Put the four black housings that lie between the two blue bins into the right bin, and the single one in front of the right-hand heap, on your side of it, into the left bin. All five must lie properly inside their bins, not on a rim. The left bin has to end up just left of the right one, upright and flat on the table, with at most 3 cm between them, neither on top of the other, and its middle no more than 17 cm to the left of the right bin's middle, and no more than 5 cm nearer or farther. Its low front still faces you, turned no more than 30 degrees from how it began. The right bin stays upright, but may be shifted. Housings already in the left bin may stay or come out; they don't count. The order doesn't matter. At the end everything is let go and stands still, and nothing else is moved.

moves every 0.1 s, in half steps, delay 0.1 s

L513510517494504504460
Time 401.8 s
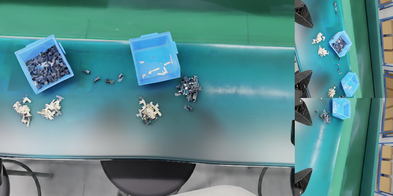C570 R584662304480559578597501524093e569652186 L416662284523558578596500472092e420624154

L527520536490510507460
L546518553491516509460e403536579
L548522557489516511460e403538601
L548526557487518511470
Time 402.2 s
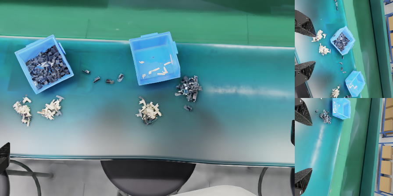C570 R584662304480559578597501524093e569652186 L421667291524565572594503466051e409629165

L533512542492512507480
L533512542494512506491
L537524548489512509500e456524613
L546526557487516509500
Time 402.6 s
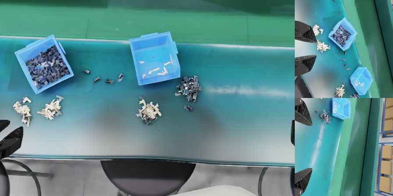C570 R584662304480559578597501524093e569652186 L428672299525572564591505459027e398636184

L529514544493512509500
L533516542492512507500
L541524547487514509500
L544526557487516511500
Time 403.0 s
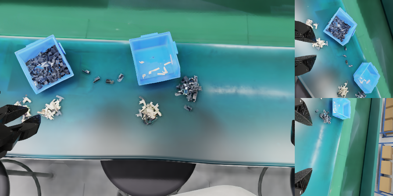C570 R584662304480559578597501524093e569652186 L433676307526578557587506452027e393639203

L523516544493510509500
L527520540491510509500
L535526546487512511500e489462607
L536528556485514513500
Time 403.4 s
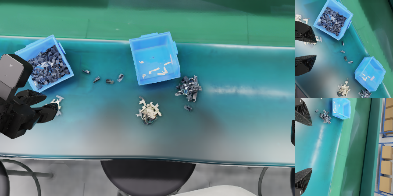C570 R584662304480559578597501524093e569652186 L442681317526584547582507443027e390635226

L523520540491510509500
L529520538491510509500
L533528546487512511500
L542530555485516511500
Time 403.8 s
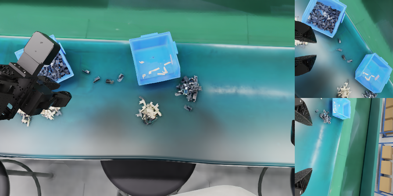C570 R584662304480559578597501524093e569652186 L447686324523589539577508437027e391630243

L529522538491512509500
L528526534491510509500
L533536540485512511500e540450581
L542538549485516513500e555438592
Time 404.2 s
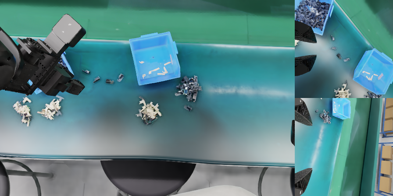C570 R584662304480559578597501524093e569652186 L453691333520593529572506430027e397624258

L519526537491512511500
L516534527489512511500
L514542525487512511500
L520540525489512511500
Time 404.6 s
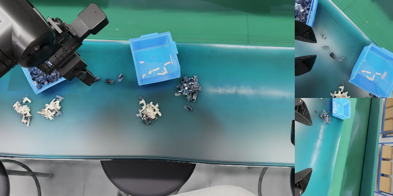C570 R584662304480559578597501524093e569652186 L460699341516597517563503423027e408614273

L511534519491508511500
L507524514494506506500
L503520508496504504500e527482518
L498520504496504504500e523484514
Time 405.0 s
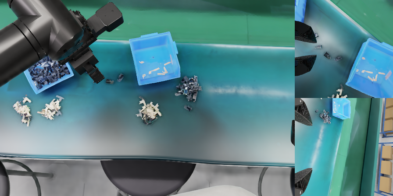C570 R584662304480559578597501524093e569652186 L463705344513599510559501419027e418611279

L496518506496504506500
L498516502496504504500
L500512502
L498512502498502502500
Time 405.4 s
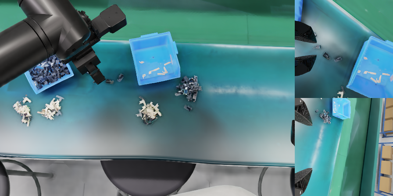C570 R584662304480559578597501524093e569652186 L463709345510599507557500418027e422609281

L500512502498502502500
L502510502498504504500
L500508502
L502504502
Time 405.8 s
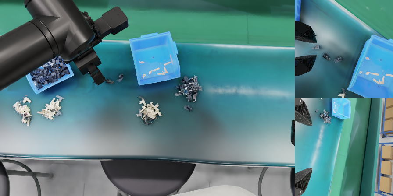C570 R584662304480559578597501524093e569652186 L463711345509599506556500417027e424609282

hold
hold
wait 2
L498510502
L498518504
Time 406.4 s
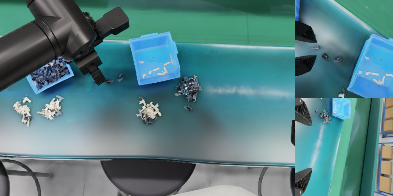C570 R584662304480559578597501524093e569652186 L463711345509599506555500417027e425609282

L498522500
L498516496
L498512498
L498512500
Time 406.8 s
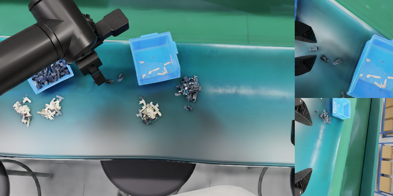C570 R584662304480559578597501524093e569652186 L463714346509599506555501417027e427610282

L498514498
L500514496
L500514498
L500512498
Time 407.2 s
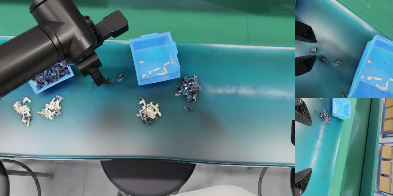C570 R584662304480559578597501524093e569652186 L462716346508599506555501417027e428611282

L498508498498500500473
L500504498498500500473
L500502498500500500482
L502500500500500500493
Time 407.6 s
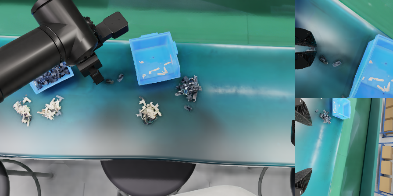C570 R584662304480559578597501524093e569652186 L462717346508599506555500417008e429612282

L500500498500500498493
L498500498500500500493
hold
hold
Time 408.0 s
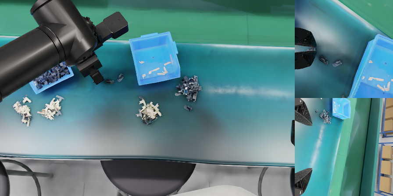C570 R584662304480559578597501524093e569652186 L462717346508599506555500417008e428611282

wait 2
L504472502502506498493
L506446502506512498493
L523416514510520497493
L543402519512526497493
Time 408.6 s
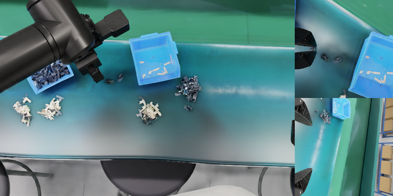C570 R584662304480559578597501524093e569652186 L464711346510599507550501413008e424609282

L558422524514524497493
L556450522512520497493
L559466516508518499493
L543476511504512500493
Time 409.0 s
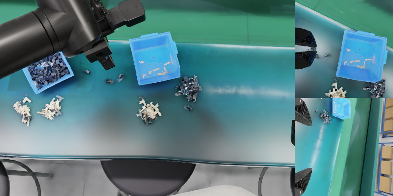C570 R584662304480559578597501524093e569652186 L475697350514598513536507407008e423602284

L547484515506512500493
L552490520508514499493
L572488521508516497493
L545492515504510500493e532506504
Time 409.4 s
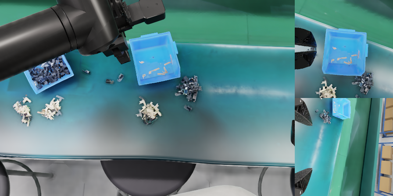C570 R584662304480559578597501524093e569652186 L486694353517597516527511404008e429601286

L543506515506512500493e532514500
L557520516508518497493
L569528513508522497493
L541520507504512500493
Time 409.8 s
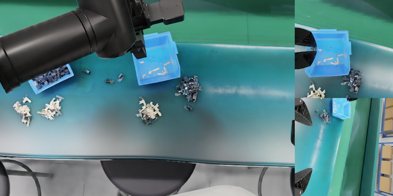C570 R584662304480559578597501524093e569652186 L495694357519596519519515403008e435603286

L520536503504510500493
L515548507506514500493
L514554499504514500493
L512542501504510500493
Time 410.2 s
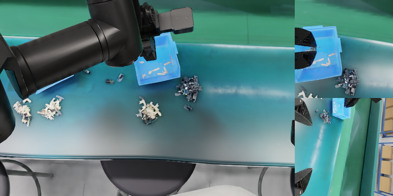C570 R584662304480559578597501524093e569652186 L503702358523595521507520402008e441606285

L508532501504508500493
L502528500502506502493
L498524500502504502493
L498520500
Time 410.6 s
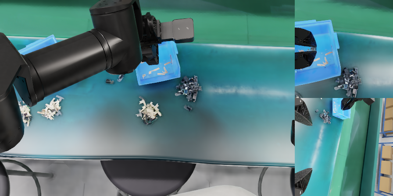C570 R584662304480559578597501524093e569652186 L505708359525594522502522403008e444610284

L498516498500504500493
L498514500e499516492
L496514500502502500493e499516492
L504514496
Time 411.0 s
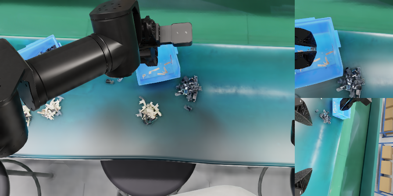C570 R584662304480559578597501524093e569652186 L505711359525594522500523403008e444612283

L500512498500502500493
L498508500
L498506500
hold
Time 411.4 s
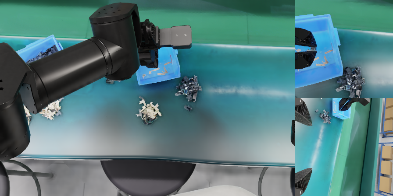C570 R584662304480559578597501524093e569652186 L505712359526594522500523403008e445613282

hold
hold
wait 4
L500498500500500500519
L500496500500500500519
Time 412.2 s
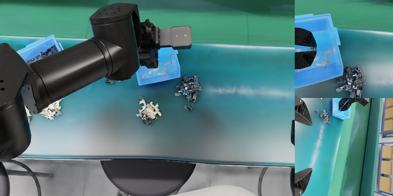C570 R584662304480559578597501524093e569652186 L505713359525594522499523403008e445613282

L498472498498504502516
L494448500496506504507
L474418506495510510500
L454406501493512515500
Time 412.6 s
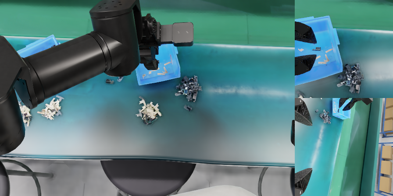C570 R584662304480559578597501524093e569652186 L504707357524595518495520402025e442610284

L434432503495512512500
L426468499497510510500
L419490492495508510500e448492498
L423500491495508510500e451500493
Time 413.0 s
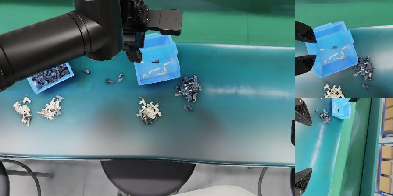C570 R584662304480559578597501524093e569652186 L492696356516598512485514402026e434601286

L429512491494506506500
L429520489494506506500
L449514494
L451514493496502504500
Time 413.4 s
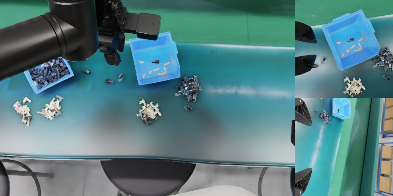C570 R584662304480559578597501524093e569652186 L478698354512599508480510403026e426601285

L443518490496506504500
L423524491497504508500
L447516494496502506500
L459520493496504504500
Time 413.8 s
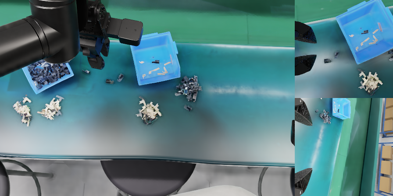C570 R584662304480559578597501524093e569652186 L468702352508600505476507403026e421602283

L455524493496506504500
L447528492496502506500
L458522495496502506500
L470516496
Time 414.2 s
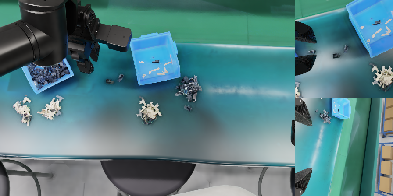C570 R584662304480559578597501524093e569652186 L460706351505600502472503404026e419603282

L480516499498502502500e500516494
L488518499
L494516498498500500500
L498510500
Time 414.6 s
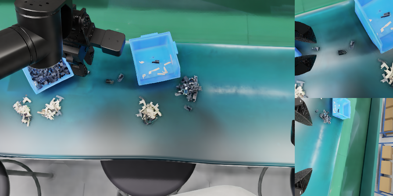C570 R584662304480559578597501524093e569652186 L456710350503600500471501404026e419605282

L498510502
L498512500500500502500
L498510500
L498510500498502502500
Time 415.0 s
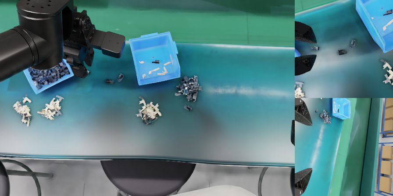C570 R584662304480559578597501524093e569652186 L455712350502600500470501404026e420606282

L496508500
L498504500
hold
hold
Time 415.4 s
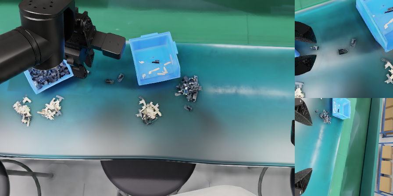C570 R584662304480559578597501524093e569652186 L455713350501600499470500405026e421607282

hold
L500506502
L500512502
L500514502
L500508500
L500506500
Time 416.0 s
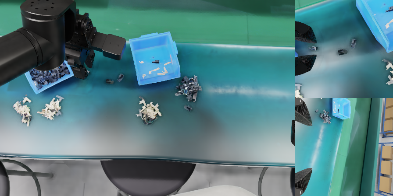C570 R584662304480559578597501524093e569652186 L455715350501600499470500405026e423608282

L498508502
L498512502
L500512502
L500506500502498500474
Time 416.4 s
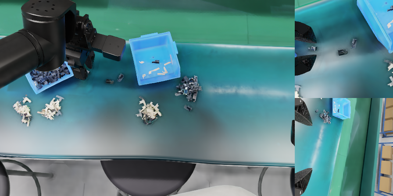C570 R584662304480559578597501524093e569652186 L455717351501600499470500405026e424609282

L500502500502498500474
L498500500500500500482
L498500502500500500492
L498500500500500500492
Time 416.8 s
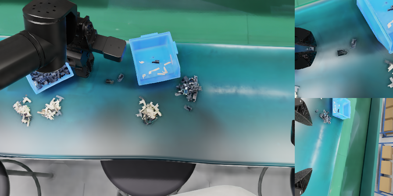C570 R584662304480559578597501524093e569652186 L455717351502600500470500405008e424610282

L500500500500500500492
hold
hold
hold
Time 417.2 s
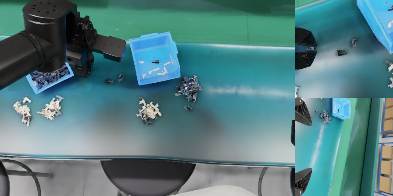C570 R584662304480559578597501524093e569652186 L455717351501600500470500405008e424610282

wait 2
L500478500502496498492
L502454500502494496492
L510418505505490490492
L521396509507486487492
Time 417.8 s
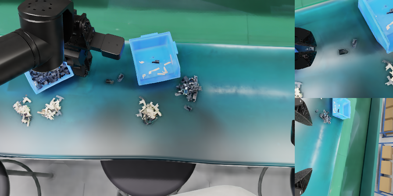C570 R584662304480559578597501524093e569652186 L455714350502600500472500404008e420608281

L543414509507486487492
L563442510507488489492
L573460505505490490492
L579468507505490490492e525510506
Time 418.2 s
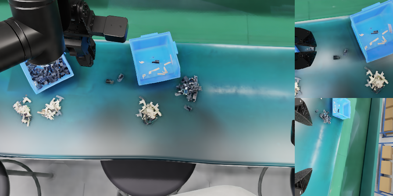C570 R584662304480559578597501524093e569652186 L462698351510599505484507401008e415601281

L581474510505490492492e533516508
L584484504503492492492
L556490502504496494492
L552490502504494494492
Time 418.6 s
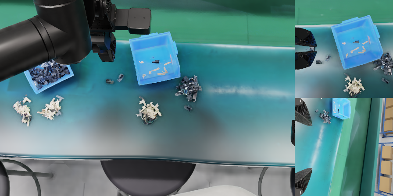C570 R584662304480559578597501524093e569652186 L477694353514599510491511401008e421603283

L562488504504490494492
L584484504503492492492
L556490502502496494492
L550506502501492492492
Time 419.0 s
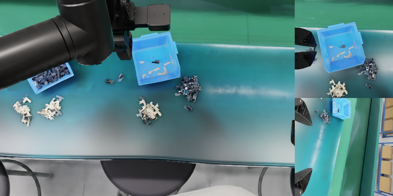C570 R584662304480559578597501524093e569652186 L487692354517598513497514401008e427604284

L559518506505486490492
L574522501505488490492
L550540497503490490492
L522550498501490492492
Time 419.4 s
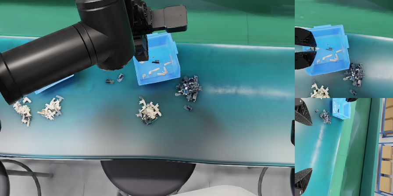C570 R584662304480559578597501524093e569652186 L499696355521596519506518402008e434609283

L504552496500490494492
L510538497502494494492
L510528497
L506524498500496496492
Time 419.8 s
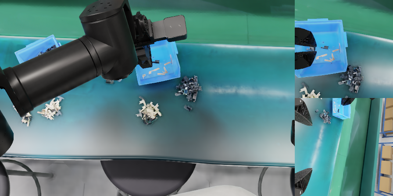C570 R584662304480559578597501524093e569652186 L500705355524595521512519402008e437615281

L506518500
L504516500
L506512500502498498493
L504510500
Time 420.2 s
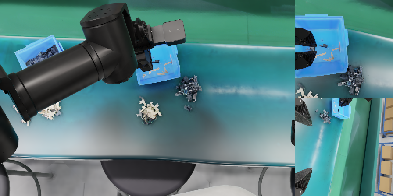C570 R584662304480559578597501524093e569652186 L500709355525594522514519403008e438617280

L504510498
L504508502500498498493
L504508502
L506506500
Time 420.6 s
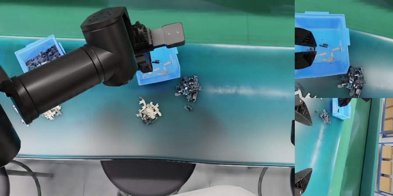C570 R584662304480559578597501524093e569652186 L500711355525594523515519403008e438619279

L504500500
L504498500
L504498502
L502498502
L504498500
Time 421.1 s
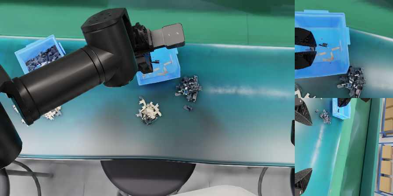C570 R584662304480559578597501524093e569652186 L500712355525594522515519403008e439619279

L504498500
hold
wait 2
L500498500500500498519
L500496500500500498519
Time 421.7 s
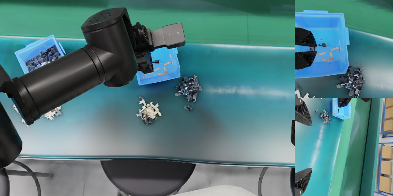C570 R584662304480559578597501524093e569652186 L501712355525594523515519403009e438619279

L496472500498502502516
L494448498496504504506
L480416499495510508500
L459404493491512511500
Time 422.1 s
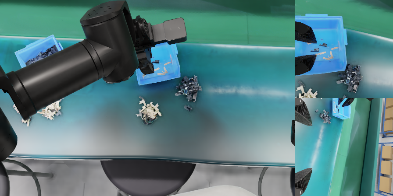C570 R584662304480559578597501524093e569652186 L500705353524595519513516402025e436615281

L439432492493512511500
L429468487495510508500
L420492478493508509500
L424506479495508508500
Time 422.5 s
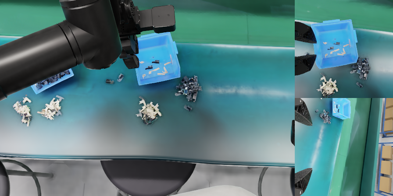C570 R584662304480559578597501524093e569652186 L489694350520597511504510401025e427607283

L429520483495508508500
L430530477493508509500
L453518487496504504500
L465528490496504504500e487516489
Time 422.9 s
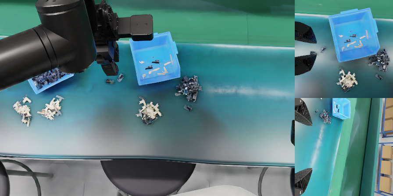C570 R584662304480559578597501524093e569652186 L477698346516599506499506400025e419606281

L471542490496506504500
L471548486494504504500
L473538490494502504500
L477528494496502504500
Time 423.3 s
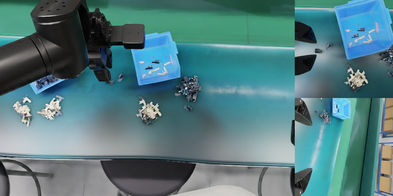C570 R584662304480559578597501524093e569652186 L472705344514599503495503400025e418609280

L490524495
L496522496498502502500
L498520496
L498516498498502502500
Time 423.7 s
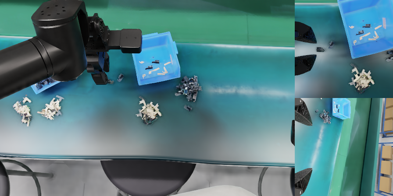C570 R584662304480559578597501524093e569652186 L470709344512599501494502400025e419611280

L498514498
L498514498
L496514498498502502500
L496514498
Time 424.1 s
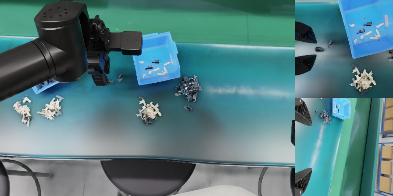C570 R584662304480559578597501524093e569652186 L470711344512599500493501400025e420612280

L498510498
L498506498
hold
hold
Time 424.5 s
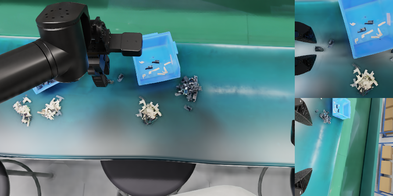C570 R584662304480559578597501524093e569652186 L469713344511599500493500400025e421612280

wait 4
L500508498
L500514498
L500514498
L498508500
L498508500
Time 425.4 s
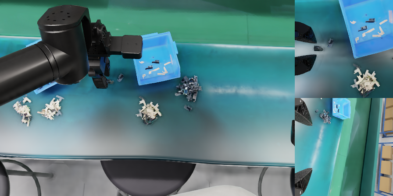C570 R584662304480559578597501524093e569652186 L469715344511599500493500400025e422613279

L498510498
L500512498
L500510498
L500506500498500502475
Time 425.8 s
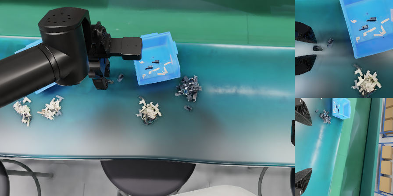C570 R584662304480559578597501524093e569652186 L469717343511599500493500400025e422614279

L500502500498500502475
L500500500500502500483
L498500498500500500489
L498500500500500500489
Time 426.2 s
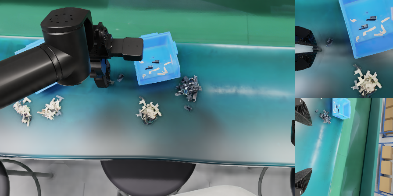C570 R584662304480559578597501524093e569652186 L469717343510599499492500400012e423614279

L498500500500500500489
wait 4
L496476500502500498490
L494454500504498498490
L503416510508498495490
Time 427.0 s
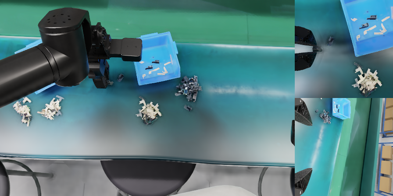C570 R584662304480559578597501524093e569652186 L468715343510599500492500400012e421613279

L517392513511500491490
L550398525515500489490
L576416531515498489490
L590456526511500491490
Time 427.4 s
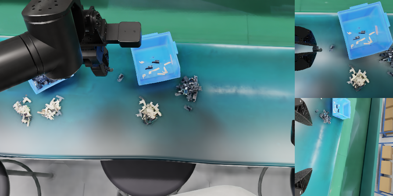C570 R584662304480559578597501524093e569652186 L471700345514599506494507400012e414607279

L588484524507500491490
L580500520506500494490e557524508
L551502512e538520503
L553510508504498496490
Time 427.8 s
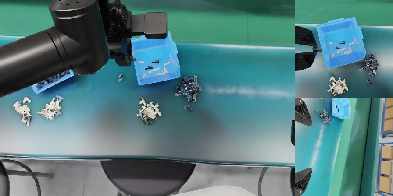C570 R584662304480559578597501524093e569652186 L488694350519597513495514401012e424609282

L559518518506498496490
L577522517506500494490
L553514510
L541524507504500496490
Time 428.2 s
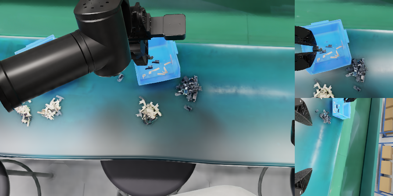C570 R584662304480559578597501524093e569652186 L498698353521596517497518402012e432612282

L537534511506498496490
L538538505504500496490
L534530506
L525520506502498498490
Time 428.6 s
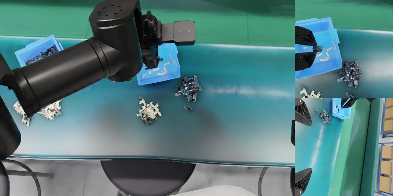C570 R584662304480559578597501524093e569652186 L505704355523595520497521402012e439615281

L516518503
L510518499502500498490
L506516500
L506514500
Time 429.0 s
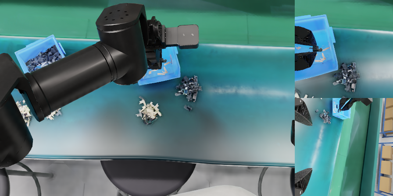C570 R584662304480559578597501524093e569652186 L507708356524595521498522403012e444617280

L506510502502500498490
L508510499
L506510498
L504510500
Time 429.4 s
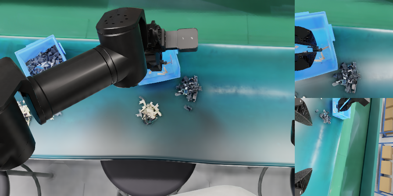C570 R584662304480559578597501524093e569652186 L508711356525594522498523403012e444618280

L508506499
L508502499
L506498500
L506498500
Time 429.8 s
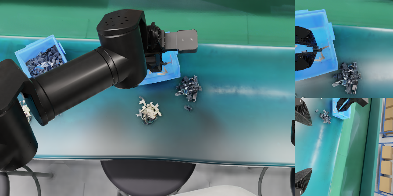C570 R584662304480559578597501524093e569652186 L508712356525594522499523403012e445619279

L506498500
L504498502
L504498500
hold
hold
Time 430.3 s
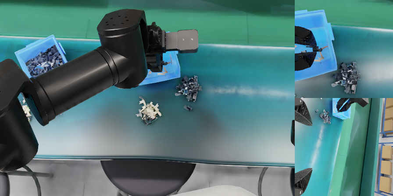C570 R584662304480559578597501524093e569652186 L508712356525594522498523403012e445619279

hold
hold
L500500500502500498515
L500498500502500498515
L496478500498492500512
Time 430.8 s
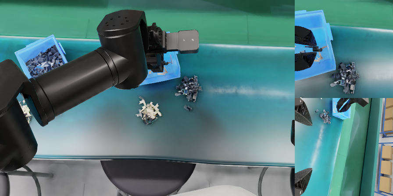C570 R584662304480559578597501524093e569652186 L509712356526594523498524403017e445619279

L496458500496484500505
L494432502494476496500
L486422499492470497500
L468424498494468496500
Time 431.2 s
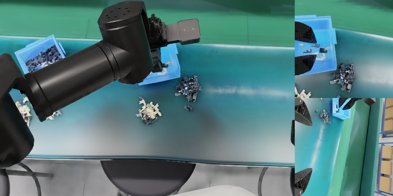C570 R584662304480559578597501524093e569652186 L506704355522595521512519403025e443617280

L459434493494468496500
L439458488492470497500
L437472488494472496500
L445486490496478498500
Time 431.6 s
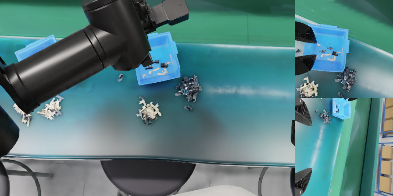C570 R584662304480559578597501524093e569652186 L496693353519596520534513407025e437615281

L451504485494478496500
L445518484492472497500
L445542486490466499500
L463552489490466497500
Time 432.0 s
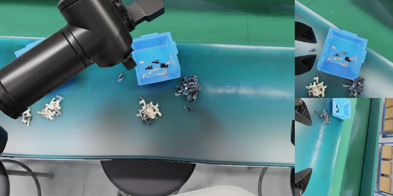C570 R584662304480559578597501524093e569652186 L486694350516597519549508413025e432617279

L485536489494480496500
L494532494496486498500
L496534500496486498500e516504499
L498540496494484498500e516504499
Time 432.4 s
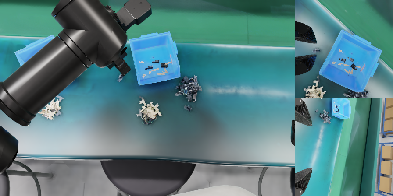C570 R584662304480559578597501524093e569652186 L480702349514598517563504422025e435622277

L492530501496486500500
L500516500498492498500
L502516500500494498500
L502514502
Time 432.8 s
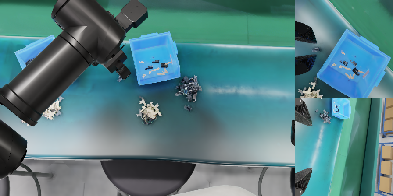C570 R584662304480559578597501524093e569652186 L479709348514598515570501429025e438623277

L502514500498496500500
L500512500e504492506
L502508504500496500500e500490506
L496506506
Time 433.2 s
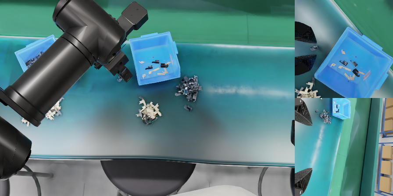C570 R584662304480559578597501524093e569652186 L480712347514598514572499431025e440623277

L494508504500496500500
L500506502
hold
hold
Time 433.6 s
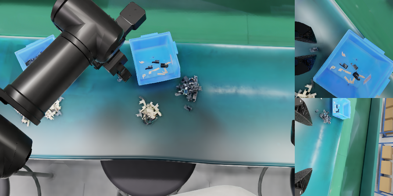C570 R584662304480559578597501524093e569652186 L479713348513598514574499432025e440623277

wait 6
L500506502
L500510502
L500514498
L500508498
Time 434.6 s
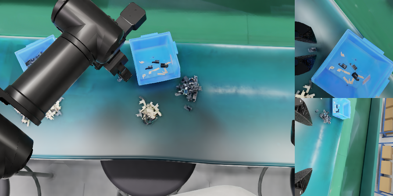C570 R584662304480559578597501524093e569652186 L480714348514598514574499432025e440623277

L498510496
L498512500
L498514498e498492506
L500512498e496490506
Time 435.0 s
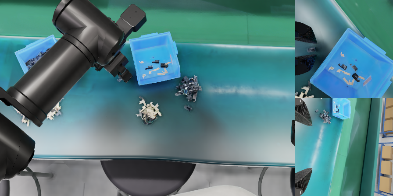C570 R584662304480559578597501524093e569652186 L481716348514598514574499432025e441623277

L488502505502500504475
L490500503502498504475
L496500500500500502483
L498502498498500500491
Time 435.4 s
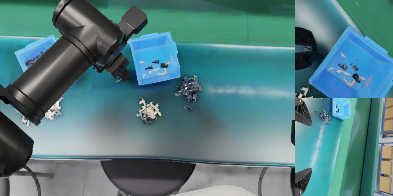C570 R584662304480559578597501524093e569652186 L480717348513598515574500433010e441622277

L498500500500500500491
L498500500500500500491
hold
L496500500
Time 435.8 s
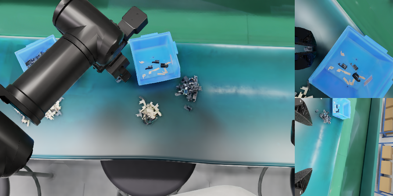C570 R584662304480559578597501524093e569652186 L480717348513598515574500432010e441622277

L496500500
hold
hold
hold
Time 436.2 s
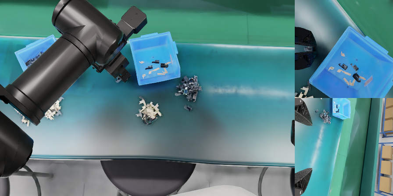C570 R584662304480559578597501524093e569652186 L480717348513598514574500433010e441622277

hold
L500476500500496500491
L500454500502490498491
L515418507506482494491
L520398505505476490491
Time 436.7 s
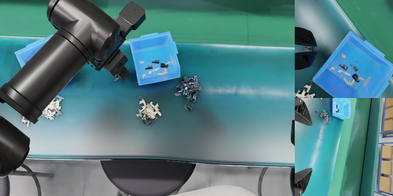C570 R584662304480559578597501524093e569652186 L478711348511598516577501437009e439622277

L557400512507470485491
L568410521509464489491
L585452516507466489491
L597492509505474488491
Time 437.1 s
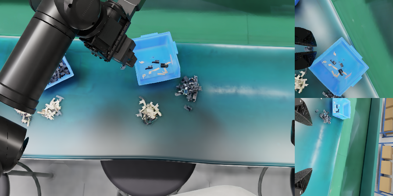C570 R584662304480559578597501524093e569652186 L486695351512596524588501453009e440621278

L596520499499480486491e540502497
L550516500500488494491e510490505
L522530504502490500491
L521542509504488500491
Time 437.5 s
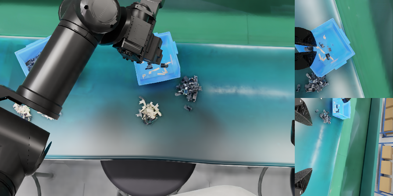C570 R584662304480559578597501524093e569652186 L501697351515595526593495464009e448622277

L532546498502488498491
L532538496500490496491
L522526496500494496491e504498500
L512522497502496498491e496498502
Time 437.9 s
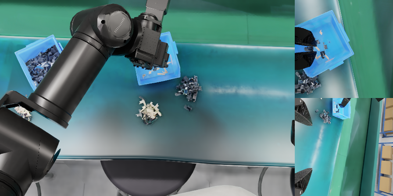C570 R584662304480559578597501524093e569652186 L506705352515594529596494472009e451624275

L498520504502496502491
L498520502
L504514502502496500491
L508508501
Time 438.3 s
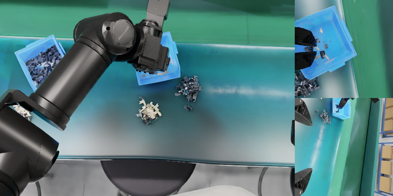C570 R584662304480559578597501524093e569652186 L505709352514594530597494475009e451624276

L508512497
L506510498500498498491e494494504
L506510498e492494505
L492508505
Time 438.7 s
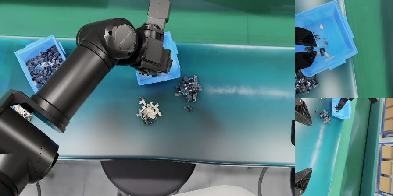C570 R584662304480559578597501524093e569652186 L507711352515594531597492477009e450625275

L498504502
L502498504
L502498504
L504498504
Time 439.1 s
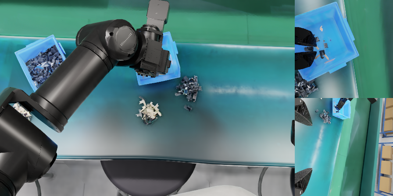C570 R584662304480559578597501524093e569652186 L506712352514594531597494477009e450624276

L504498502
L504498500
L504498500
hold
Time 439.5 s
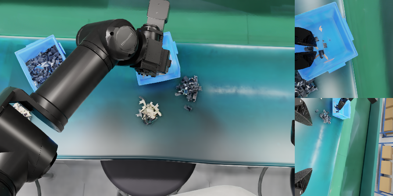C570 R584662304480559578597501524093e569652186 L506712353514594531597494477009e450624276

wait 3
L500498500500498500517
L500498500500498500517
L502476498500504500515
L504456498502508500507
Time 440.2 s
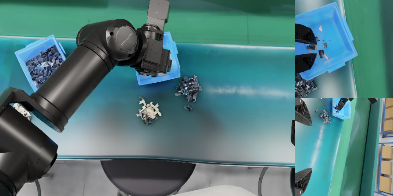C570 R584662304480559578597501524093e569652186 L507711352514594531597494477021e450624276

L511434487504514502513
L520426469504520504512e468498504
L537454451504520502509e476506498
L531488450504518506500
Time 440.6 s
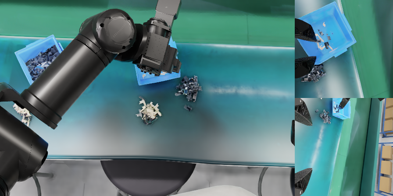C570 R584662304480559578597501524093e569652186 L510700348516594530595494468033e446624276

L532508446502516504500
L534516443502514502500
L538522441502512502500
L534528443500512502500
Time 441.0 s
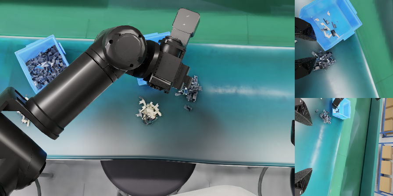C570 R584662304480559578597501524093e569652186 L518700337518593531590497457036e445628273

L533530452500512502500e502508494
L525528462502510502500e498502498
L514526471502508504500
L509522479502506504500
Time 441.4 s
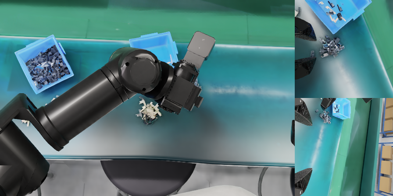C570 R584662304480559578597501524093e569652186 L525705328520593530587497451036e446631271

L509518481500506502500
L507516485
L502516494502504502500
L500518496e495490508
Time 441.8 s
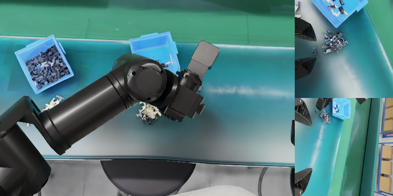C570 R584662304480559578597501524093e569652186 L526709325520593530585499447036e446631270

L500514496e495488510
L490512503502502504500
L492512503
L496512502500502502500
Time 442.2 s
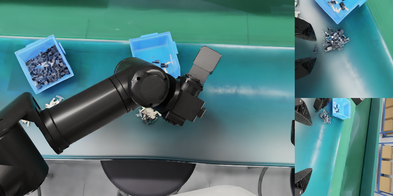C570 R584662304480559578597501524093e569652186 L527711323520593530584499446036e446630271

L496510502
L498504502
hold
hold
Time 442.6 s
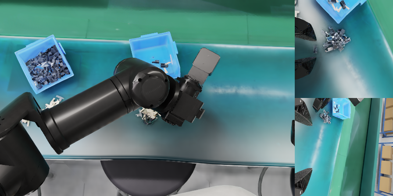C570 R584662304480559578597501524093e569652186 L527713323520593529584499445036e446630271

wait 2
L498506502
L498512502
L500514498
L500508498
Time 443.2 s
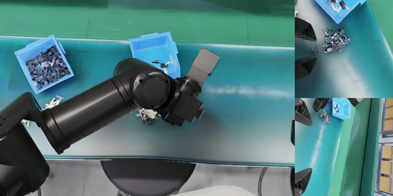C570 R584662304480559578597501524093e569652186 L527714324520593530584500445036e446630271

L500508496
L500512498
L500514496e498492506
L500514496e497490508
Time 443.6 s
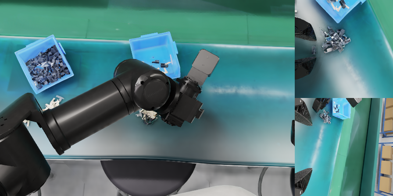C570 R584662304480559578597501524093e569652186 L527716324520593530584499445036e447630271

L492508503502502502463
L492504503502500502463
L496500502500500502473
L498500500500500500480
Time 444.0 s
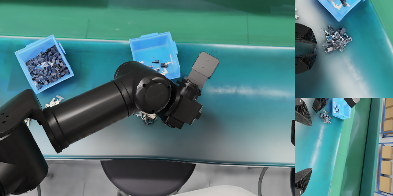C570 R584662304480559578597501524093e569652186 L527717324520593530584500445021e446629272

L500500500500500500480
L498502498500500500480
L496502498
hold
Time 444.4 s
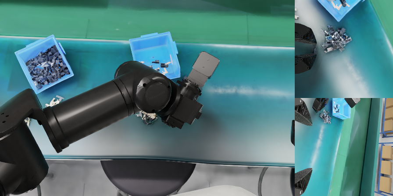C570 R584662304480559578597501524093e569652186 L527717324520593531584500445021e446629272

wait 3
L490476495498500500490
L481452487496498502490
L450438503496494500490
L423436513496494500490
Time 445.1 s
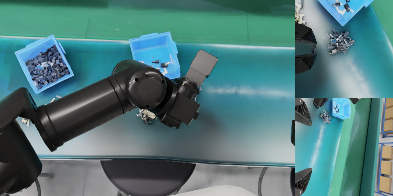C570 R584662304480559578597501524093e569652186 L523711321518594528584500446021e442629273

L410456528498494502490
L426470529498496502490
L432478527
L453484521500496500490
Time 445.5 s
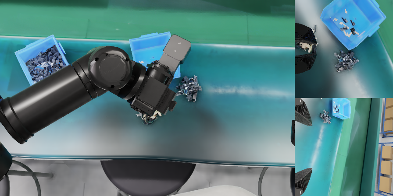C570 R584662304480559578597501524093e569652186 L507704325516595526585500448021e431627273

L452486523
L446488524498496500490
L428486533498496502490
L452488525
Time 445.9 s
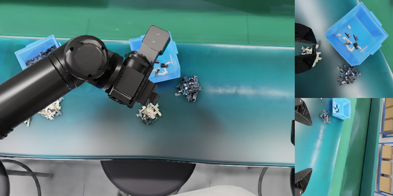C570 R584662304480559578597501524093e569652186 L496703328515596525586500450021e424624274

L450490524500496502490
L442490524498496502490
L428486531498494502490
L452488525e484492499
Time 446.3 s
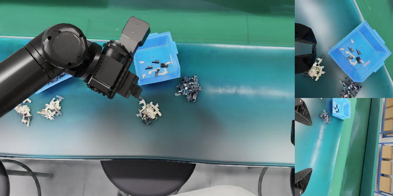C570 R584662304480559578597501524093e569652186 L485701332513596523587500451021e418621274

L452490523498496500490e484492499
L443490522
L424488531498496502490
L448488526
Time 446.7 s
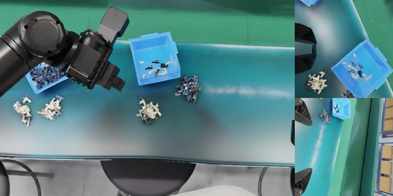C570 R584662304480559578597501524093e569652186 L474700336512597521588499453021e414618274

L452488523500496502490
L444488524498496502490
L426486531498494502490
L450488524
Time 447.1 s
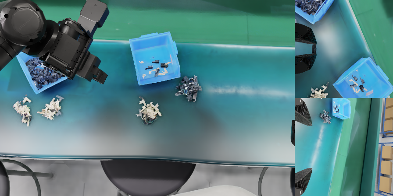C570 R584662304480559578597501524093e569652186 L462698340511597520589500454021e410615274

L449490522500498502490
L441492522498498502490e485464509
L424488529498496504490e483456509
L444490524
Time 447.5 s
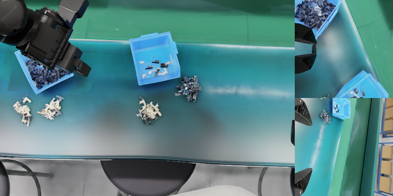C570 R584662304480559578597501524093e569652186 L452697344510598518590499456015e407610275

L447494522498496502490
L441498522496496502500
L424496527498494504500
L500500500500500500500
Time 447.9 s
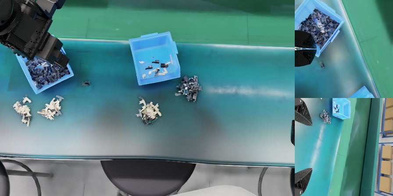C570 R584662304480559578597501524093e569652186 L440697348508598517591500458000e406605276

L500500500
L506500500
L485496509
L498498504
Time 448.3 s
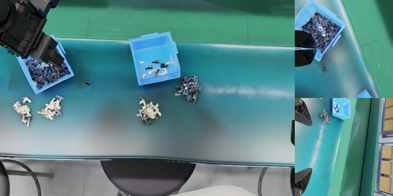C570 R584662304480559578597501524093e569652186 L438697348508598517591500458000e405604276

L500498504
L500498504
L500496504
L500498504
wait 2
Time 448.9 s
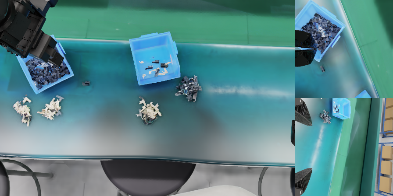C570 R584662304480559578597501524093e569652186 L438697349508598517591500458000e405604276

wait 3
L514496495498508500526
L526492492498516502526
L539488487498528502522
L543490485498534502509
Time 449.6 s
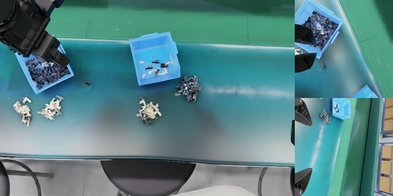C570 R584662304480559578597501524093e569652186 L441696348509598515587500451020e407603277

L541498485498538504500
L539504485498538504500
L533512486498538504500
L527518488498538504500e513476511
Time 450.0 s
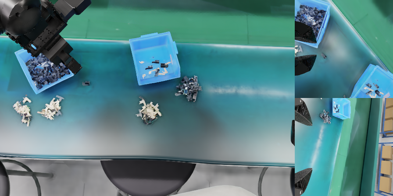C570 R584662304480559578597501524093e569652186 L449695345511599512574500432025e408600279

L521528486498538504500e513482511
L513532489498538506500
L509540489496538506500
L509542491496536504500
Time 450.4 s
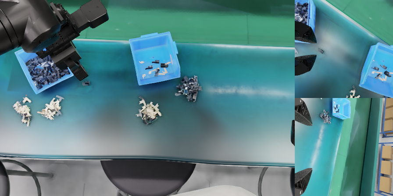C570 R584662304480559578597501524093e569652186 L454701344512599507550501413026e411597281

L502530494498520504500
L496524496498514504500
L500524500500516502500
L500526496498516502500
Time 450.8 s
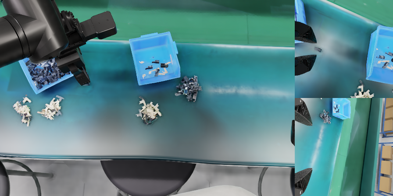C570 R584662304480559578597501524093e569652186 L456706343511599505536500407026e414597282

L498522494498512500500
L498516496498508500500
L496514496498506502500
L498514498500506502500
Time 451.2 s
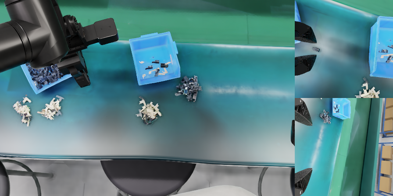C570 R584662304480559578597501524093e569652186 L456709343511599503527500404026e415598282

L502516496500508500500
L498516494498506500500
L498516494498506502500
L498510496
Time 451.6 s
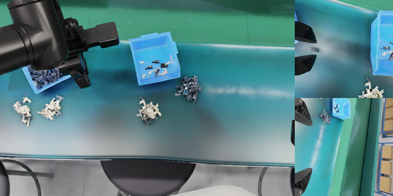C570 R584662304480559578597501524093e569652186 L456712343510599503522500402026e416599282

L500506496
L500504498
L500504498
L500504496
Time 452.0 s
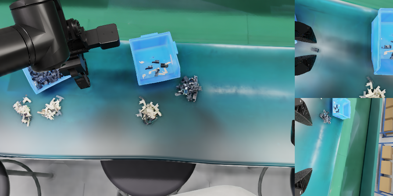C570 R584662304480559578597501524093e569652186 L456712343510599502521500402026e416600283

L498504496
hold
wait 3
L500508498
L500514498
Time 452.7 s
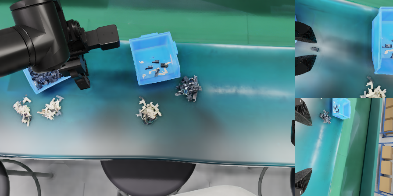C570 R584662304480559578597501524093e569652186 L456713342510599502521500402026e416600282

L500514498
L502508500
L504508502
L502510502500502498500
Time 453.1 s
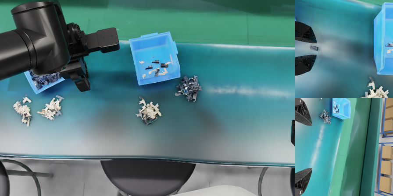C570 R584662304480559578597501524093e569652186 L455715342510600502521500402026e417601282

L502510500
L500510498
L500508500
L502504500500500500474
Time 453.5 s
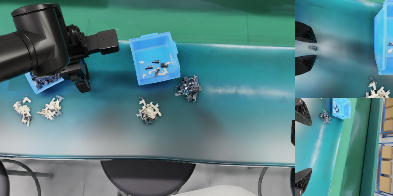C570 R584662304480559578597501524093e569652186 L455717342511599502520499402026e417602282

L502500502500500500474
L504500498500500500482
L504502498500500500491
L504502498500500500491
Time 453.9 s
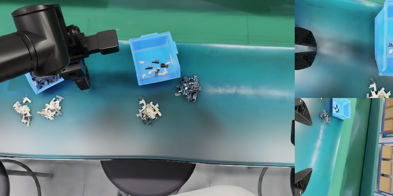C570 R584662304480559578597501524093e569652186 L455717342510599502520500402010e417602282

L504500498500500500491
hold
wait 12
L502478498500492500491
L502456500500486500491
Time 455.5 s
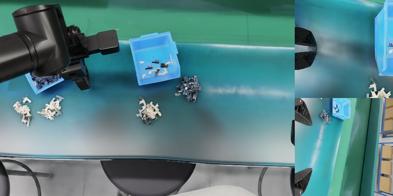C570 R584662304480559578597501524093e569652186 L455717341510599502521500402009e417602282

L497424512504476498491
L493406517506466498491
L483412521504464500491
L478422526504464498491
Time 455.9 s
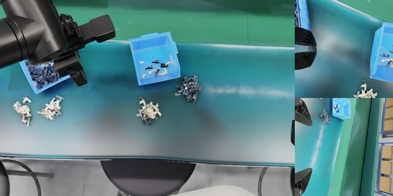C570 R584662304480559578597501524093e569652186 L454704341509599504540500408009e412597282

L458448531506462498491e479500489
L440466536506462500491e479508489
L436496531502466500491
L436512533502470500491
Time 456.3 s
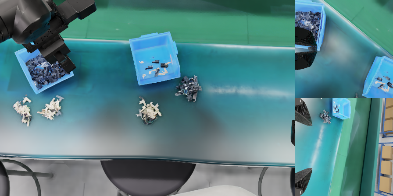C570 R584662304480559578597501524093e569652186 L445696346508599509561502421009e409596280

L438520528502472500491
L446524524502476500491
L457524521502480498491
L465522516502482500491
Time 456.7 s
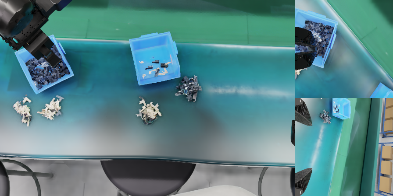C570 R584662304480559578597501524093e569652186 L435699351506599511574502432009e409599280

L473516514502484500491
L483510511500490500491
L489512509500492500491
L492514507502492500491
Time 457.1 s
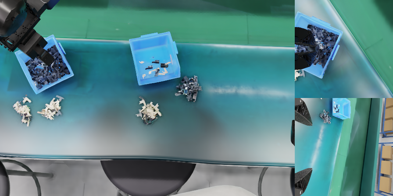C570 R584662304480559578597501524093e569652186 L429704353506599512580502441009e411601280

L494514504502492500491
L496510504
L498508504500496500492
L498508504500496500492
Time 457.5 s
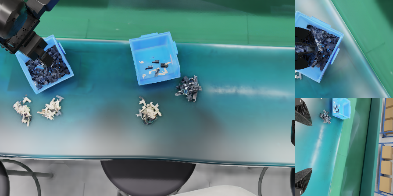C570 R584662304480559578597501524093e569652186 L428707354505599512583503444009e413603280

L498508504500494500492
L496508502
L496506498
L496506496
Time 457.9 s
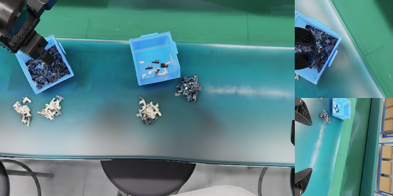C570 R584662304480559578597501524093e569652186 L428707355505599513584503446009e414603281

L496506496
L498506496
L498506494
L498506494
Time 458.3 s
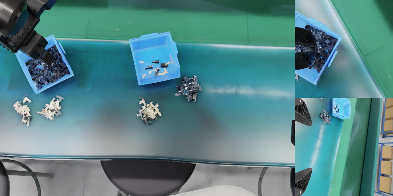C570 R584662304480559578597501524093e569652186 L428707355505599513584503446009e414604281

L498504494
L498504494
L498504494
L498504494
L498504494
L498504494
L498504494
L498504494500500500518
L498502494500500500518
L496490494498490498515
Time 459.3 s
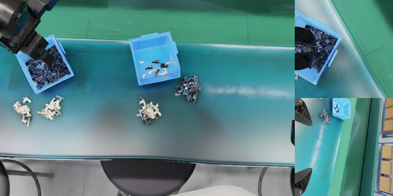C570 R584662304480559578597501524093e569652186 L428708354505599513584503446015e414604281

L496474506500482500506
L499458510500472500500
L507448508500466498500
L501444510502462496500
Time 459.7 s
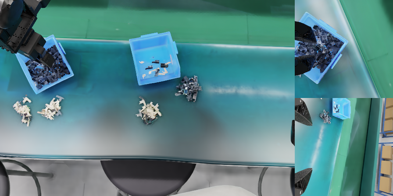C570 R584662304480559578597501524093e569652186 L426705353502599511590503457025e415603281

L498448506502462496500
L492456499500462496507
L490460497500462496507
L479468493500460496505
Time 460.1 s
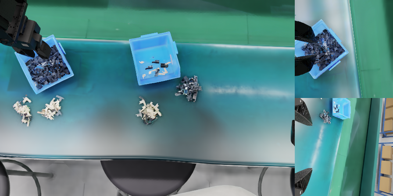C570 R584662304480559578597501524093e569652186 L425695352499599511599502485028e414603281

L475474490498460496500
L465486482498460496500e458520473
L463494481500462496500e447528462
L448510474498462502500
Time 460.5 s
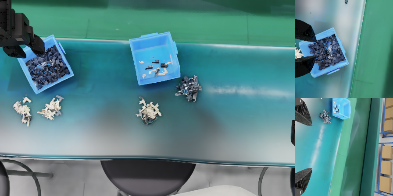C570 R584662304480559578597501524093e569652186 L421691350500600509599499514031e409606277

L462512479498466500500
L479506487498478500500
L486508495500482500500
L492512499500482500500
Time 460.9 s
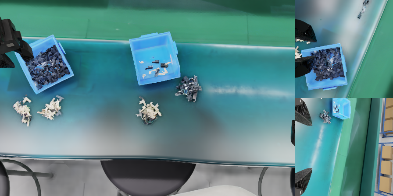C570 R584662304480559578597501524093e569652186 L415693346498600507594500534031e402612271

L488512497500482500500
L492508499500486500500
L492502501500492500500
L496502502500494500500e490492497
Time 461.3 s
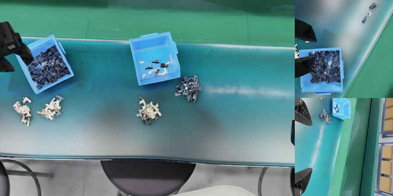C570 R584662304480559578597501524093e569652186 L413696345497600506590500544031e401614268

L498502504502492500500e490492497
L492504501500492502500
L494506500500492500500
L496506500500494502500
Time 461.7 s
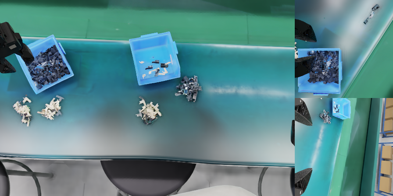C570 R584662304480559578597501524093e569652186 L413698345497600506587499549031e400614268

hold
L500496502
L498494502
L498494502
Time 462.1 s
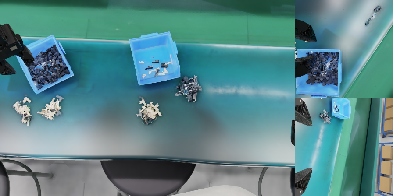C570 R584662304480559578597501524093e569652186 L413699345497600506586500550031e400615268

L498496502
hold
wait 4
L500514502
L502524502
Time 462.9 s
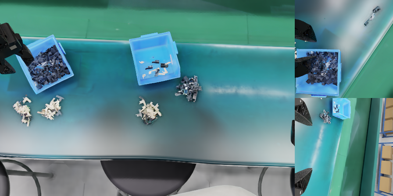C570 R584662304480559578597501524093e569652186 L413698345496600506586500550031e400615267

L504526500
L506516500
L504512500
L504512502
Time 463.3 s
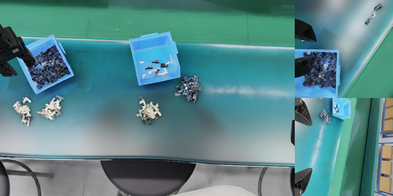C570 R584662304480559578597501524093e569652186 L413702345497600506586500551031e402615268

L504514500
L504512500
L504512500
L504512500
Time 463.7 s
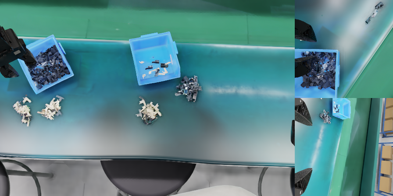C570 R584662304480559578597501524093e569652186 L413705345497600506586500551031e402616269

L504510500
L504506500500500500468
L504502502500500500468
L504500500500500500477
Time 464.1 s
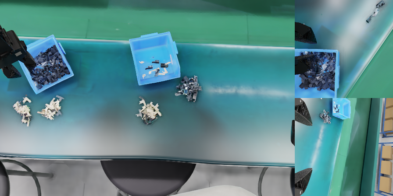C570 R584662304480559578597501524093e569652186 L413706345497600506586500551014e403616269

L502500500500500500495
hold
hold
hold
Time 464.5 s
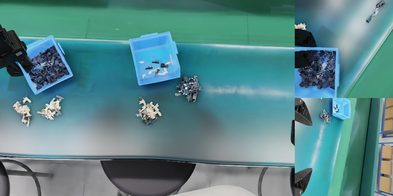C570 R584662304480559578597501524093e569652186 L413706345496600506586500551005e403616269

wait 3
L504486500
L508470499500502500496
L518468505500504500496
L529474508500504500496
L555482510502508498496
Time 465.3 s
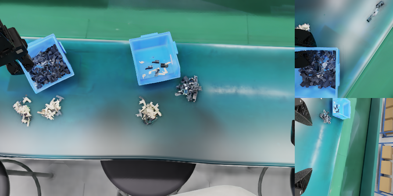C570 R584662304480559578597501524093e569652186 L415703345496600505587501550005e402616268

L573488515502510498496
L555494510502508500496
L553496508500508500496
L559496508500508500496
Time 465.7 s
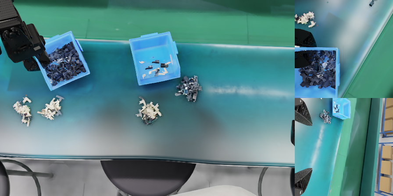C570 R584662304480559578597501524093e569652186 L427701347497600506589500545005e406617270

L559496508500508500496
L557496510502510500496
L563496512502510502496
L557496508500508500496
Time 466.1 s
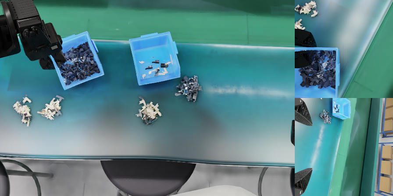C570 R584662304480559578597501524093e569652186 L438701348498600506592500539005e412618273

L555496508500508500496e527488518
L549496509500508500496e527486518
L549494509500508502496
L541500507500506502496
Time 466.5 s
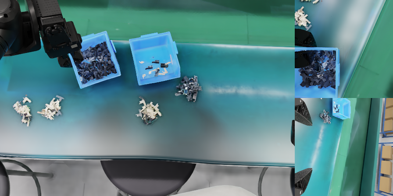C570 R584662304480559578597501524093e569652186 L448701349498600506594499535005e417617276

L532504506
L520502505
L512506505502502500496
L508510505
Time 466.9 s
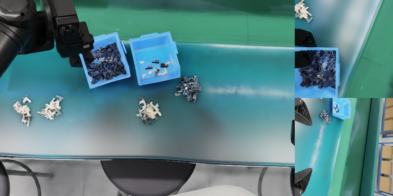C570 R584662304480559578597501524093e569652186 L455702350498600506595500532005e422617278

L508510501
L506506502
L502506502e504490506
L500506502e504490506
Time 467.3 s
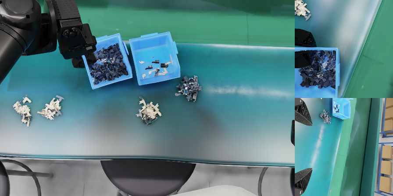C570 R584662304480559578597501524093e569652186 L457704350499600506595499532005e423617278

L492506503
L492508505
L496508502
hold
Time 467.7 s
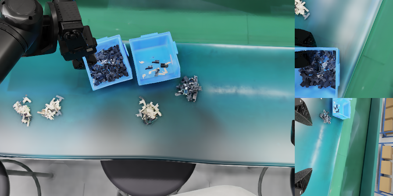C570 R584662304480559578597501524093e569652186 L456706350498600507595499532005e424616278

hold
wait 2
L502500502500502500528
L502498502500502500528
L500494500500500500523
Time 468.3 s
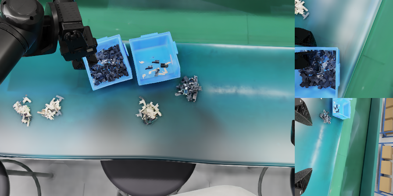C570 R584662304480559578597501524093e569652186 L456706350498600507595499531015e424616279

L498492500500500500509
L498480500
L496468500
L492442499
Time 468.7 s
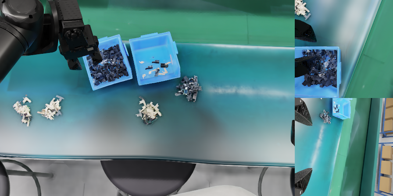C570 R584662304480559578597501524093e569652186 L457704350498600506595500531031e423616278

L486422495
L467418480
L451426465
L439442456e407476462
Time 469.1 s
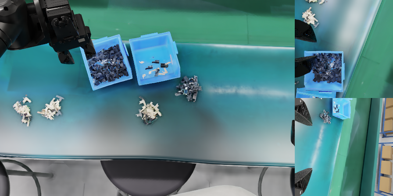C570 R584662304480559578597501524093e569652186 L454691347498600506595500531031e415615276

L439448456e411466462
L441462464
L458472473
L479486483
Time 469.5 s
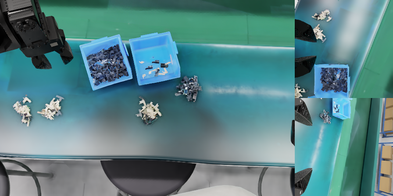C570 R584662304480559578597501524093e569652186 L443680338498600507595499531031e398610269

L490494495e488484497
Le494486502
L494496502
L496498502
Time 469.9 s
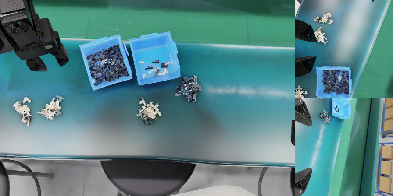C570 R584662304480559578597501524093e569652186 L441679337498600507595499531031e395608267

hold
hold
hold
hold
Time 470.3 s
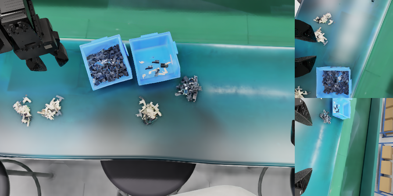C570 R584662304480559578597501524093e569652186 L441679337498600506595500531031e395608267

hold
hold
hold
hold
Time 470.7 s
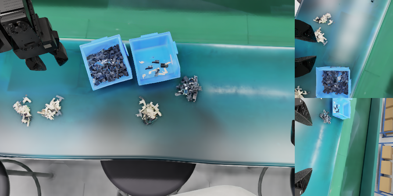C570 R584662304480559578597501524093e569652186 L441679337498600507595499531031e395608267

hold
hold
hold
hold
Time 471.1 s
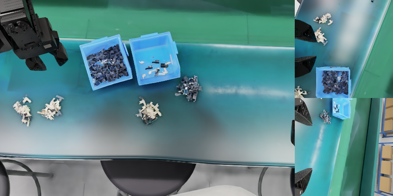C570 R584662304480559578597501524093e569652186 L441679337498600507595499531031e395608267

done
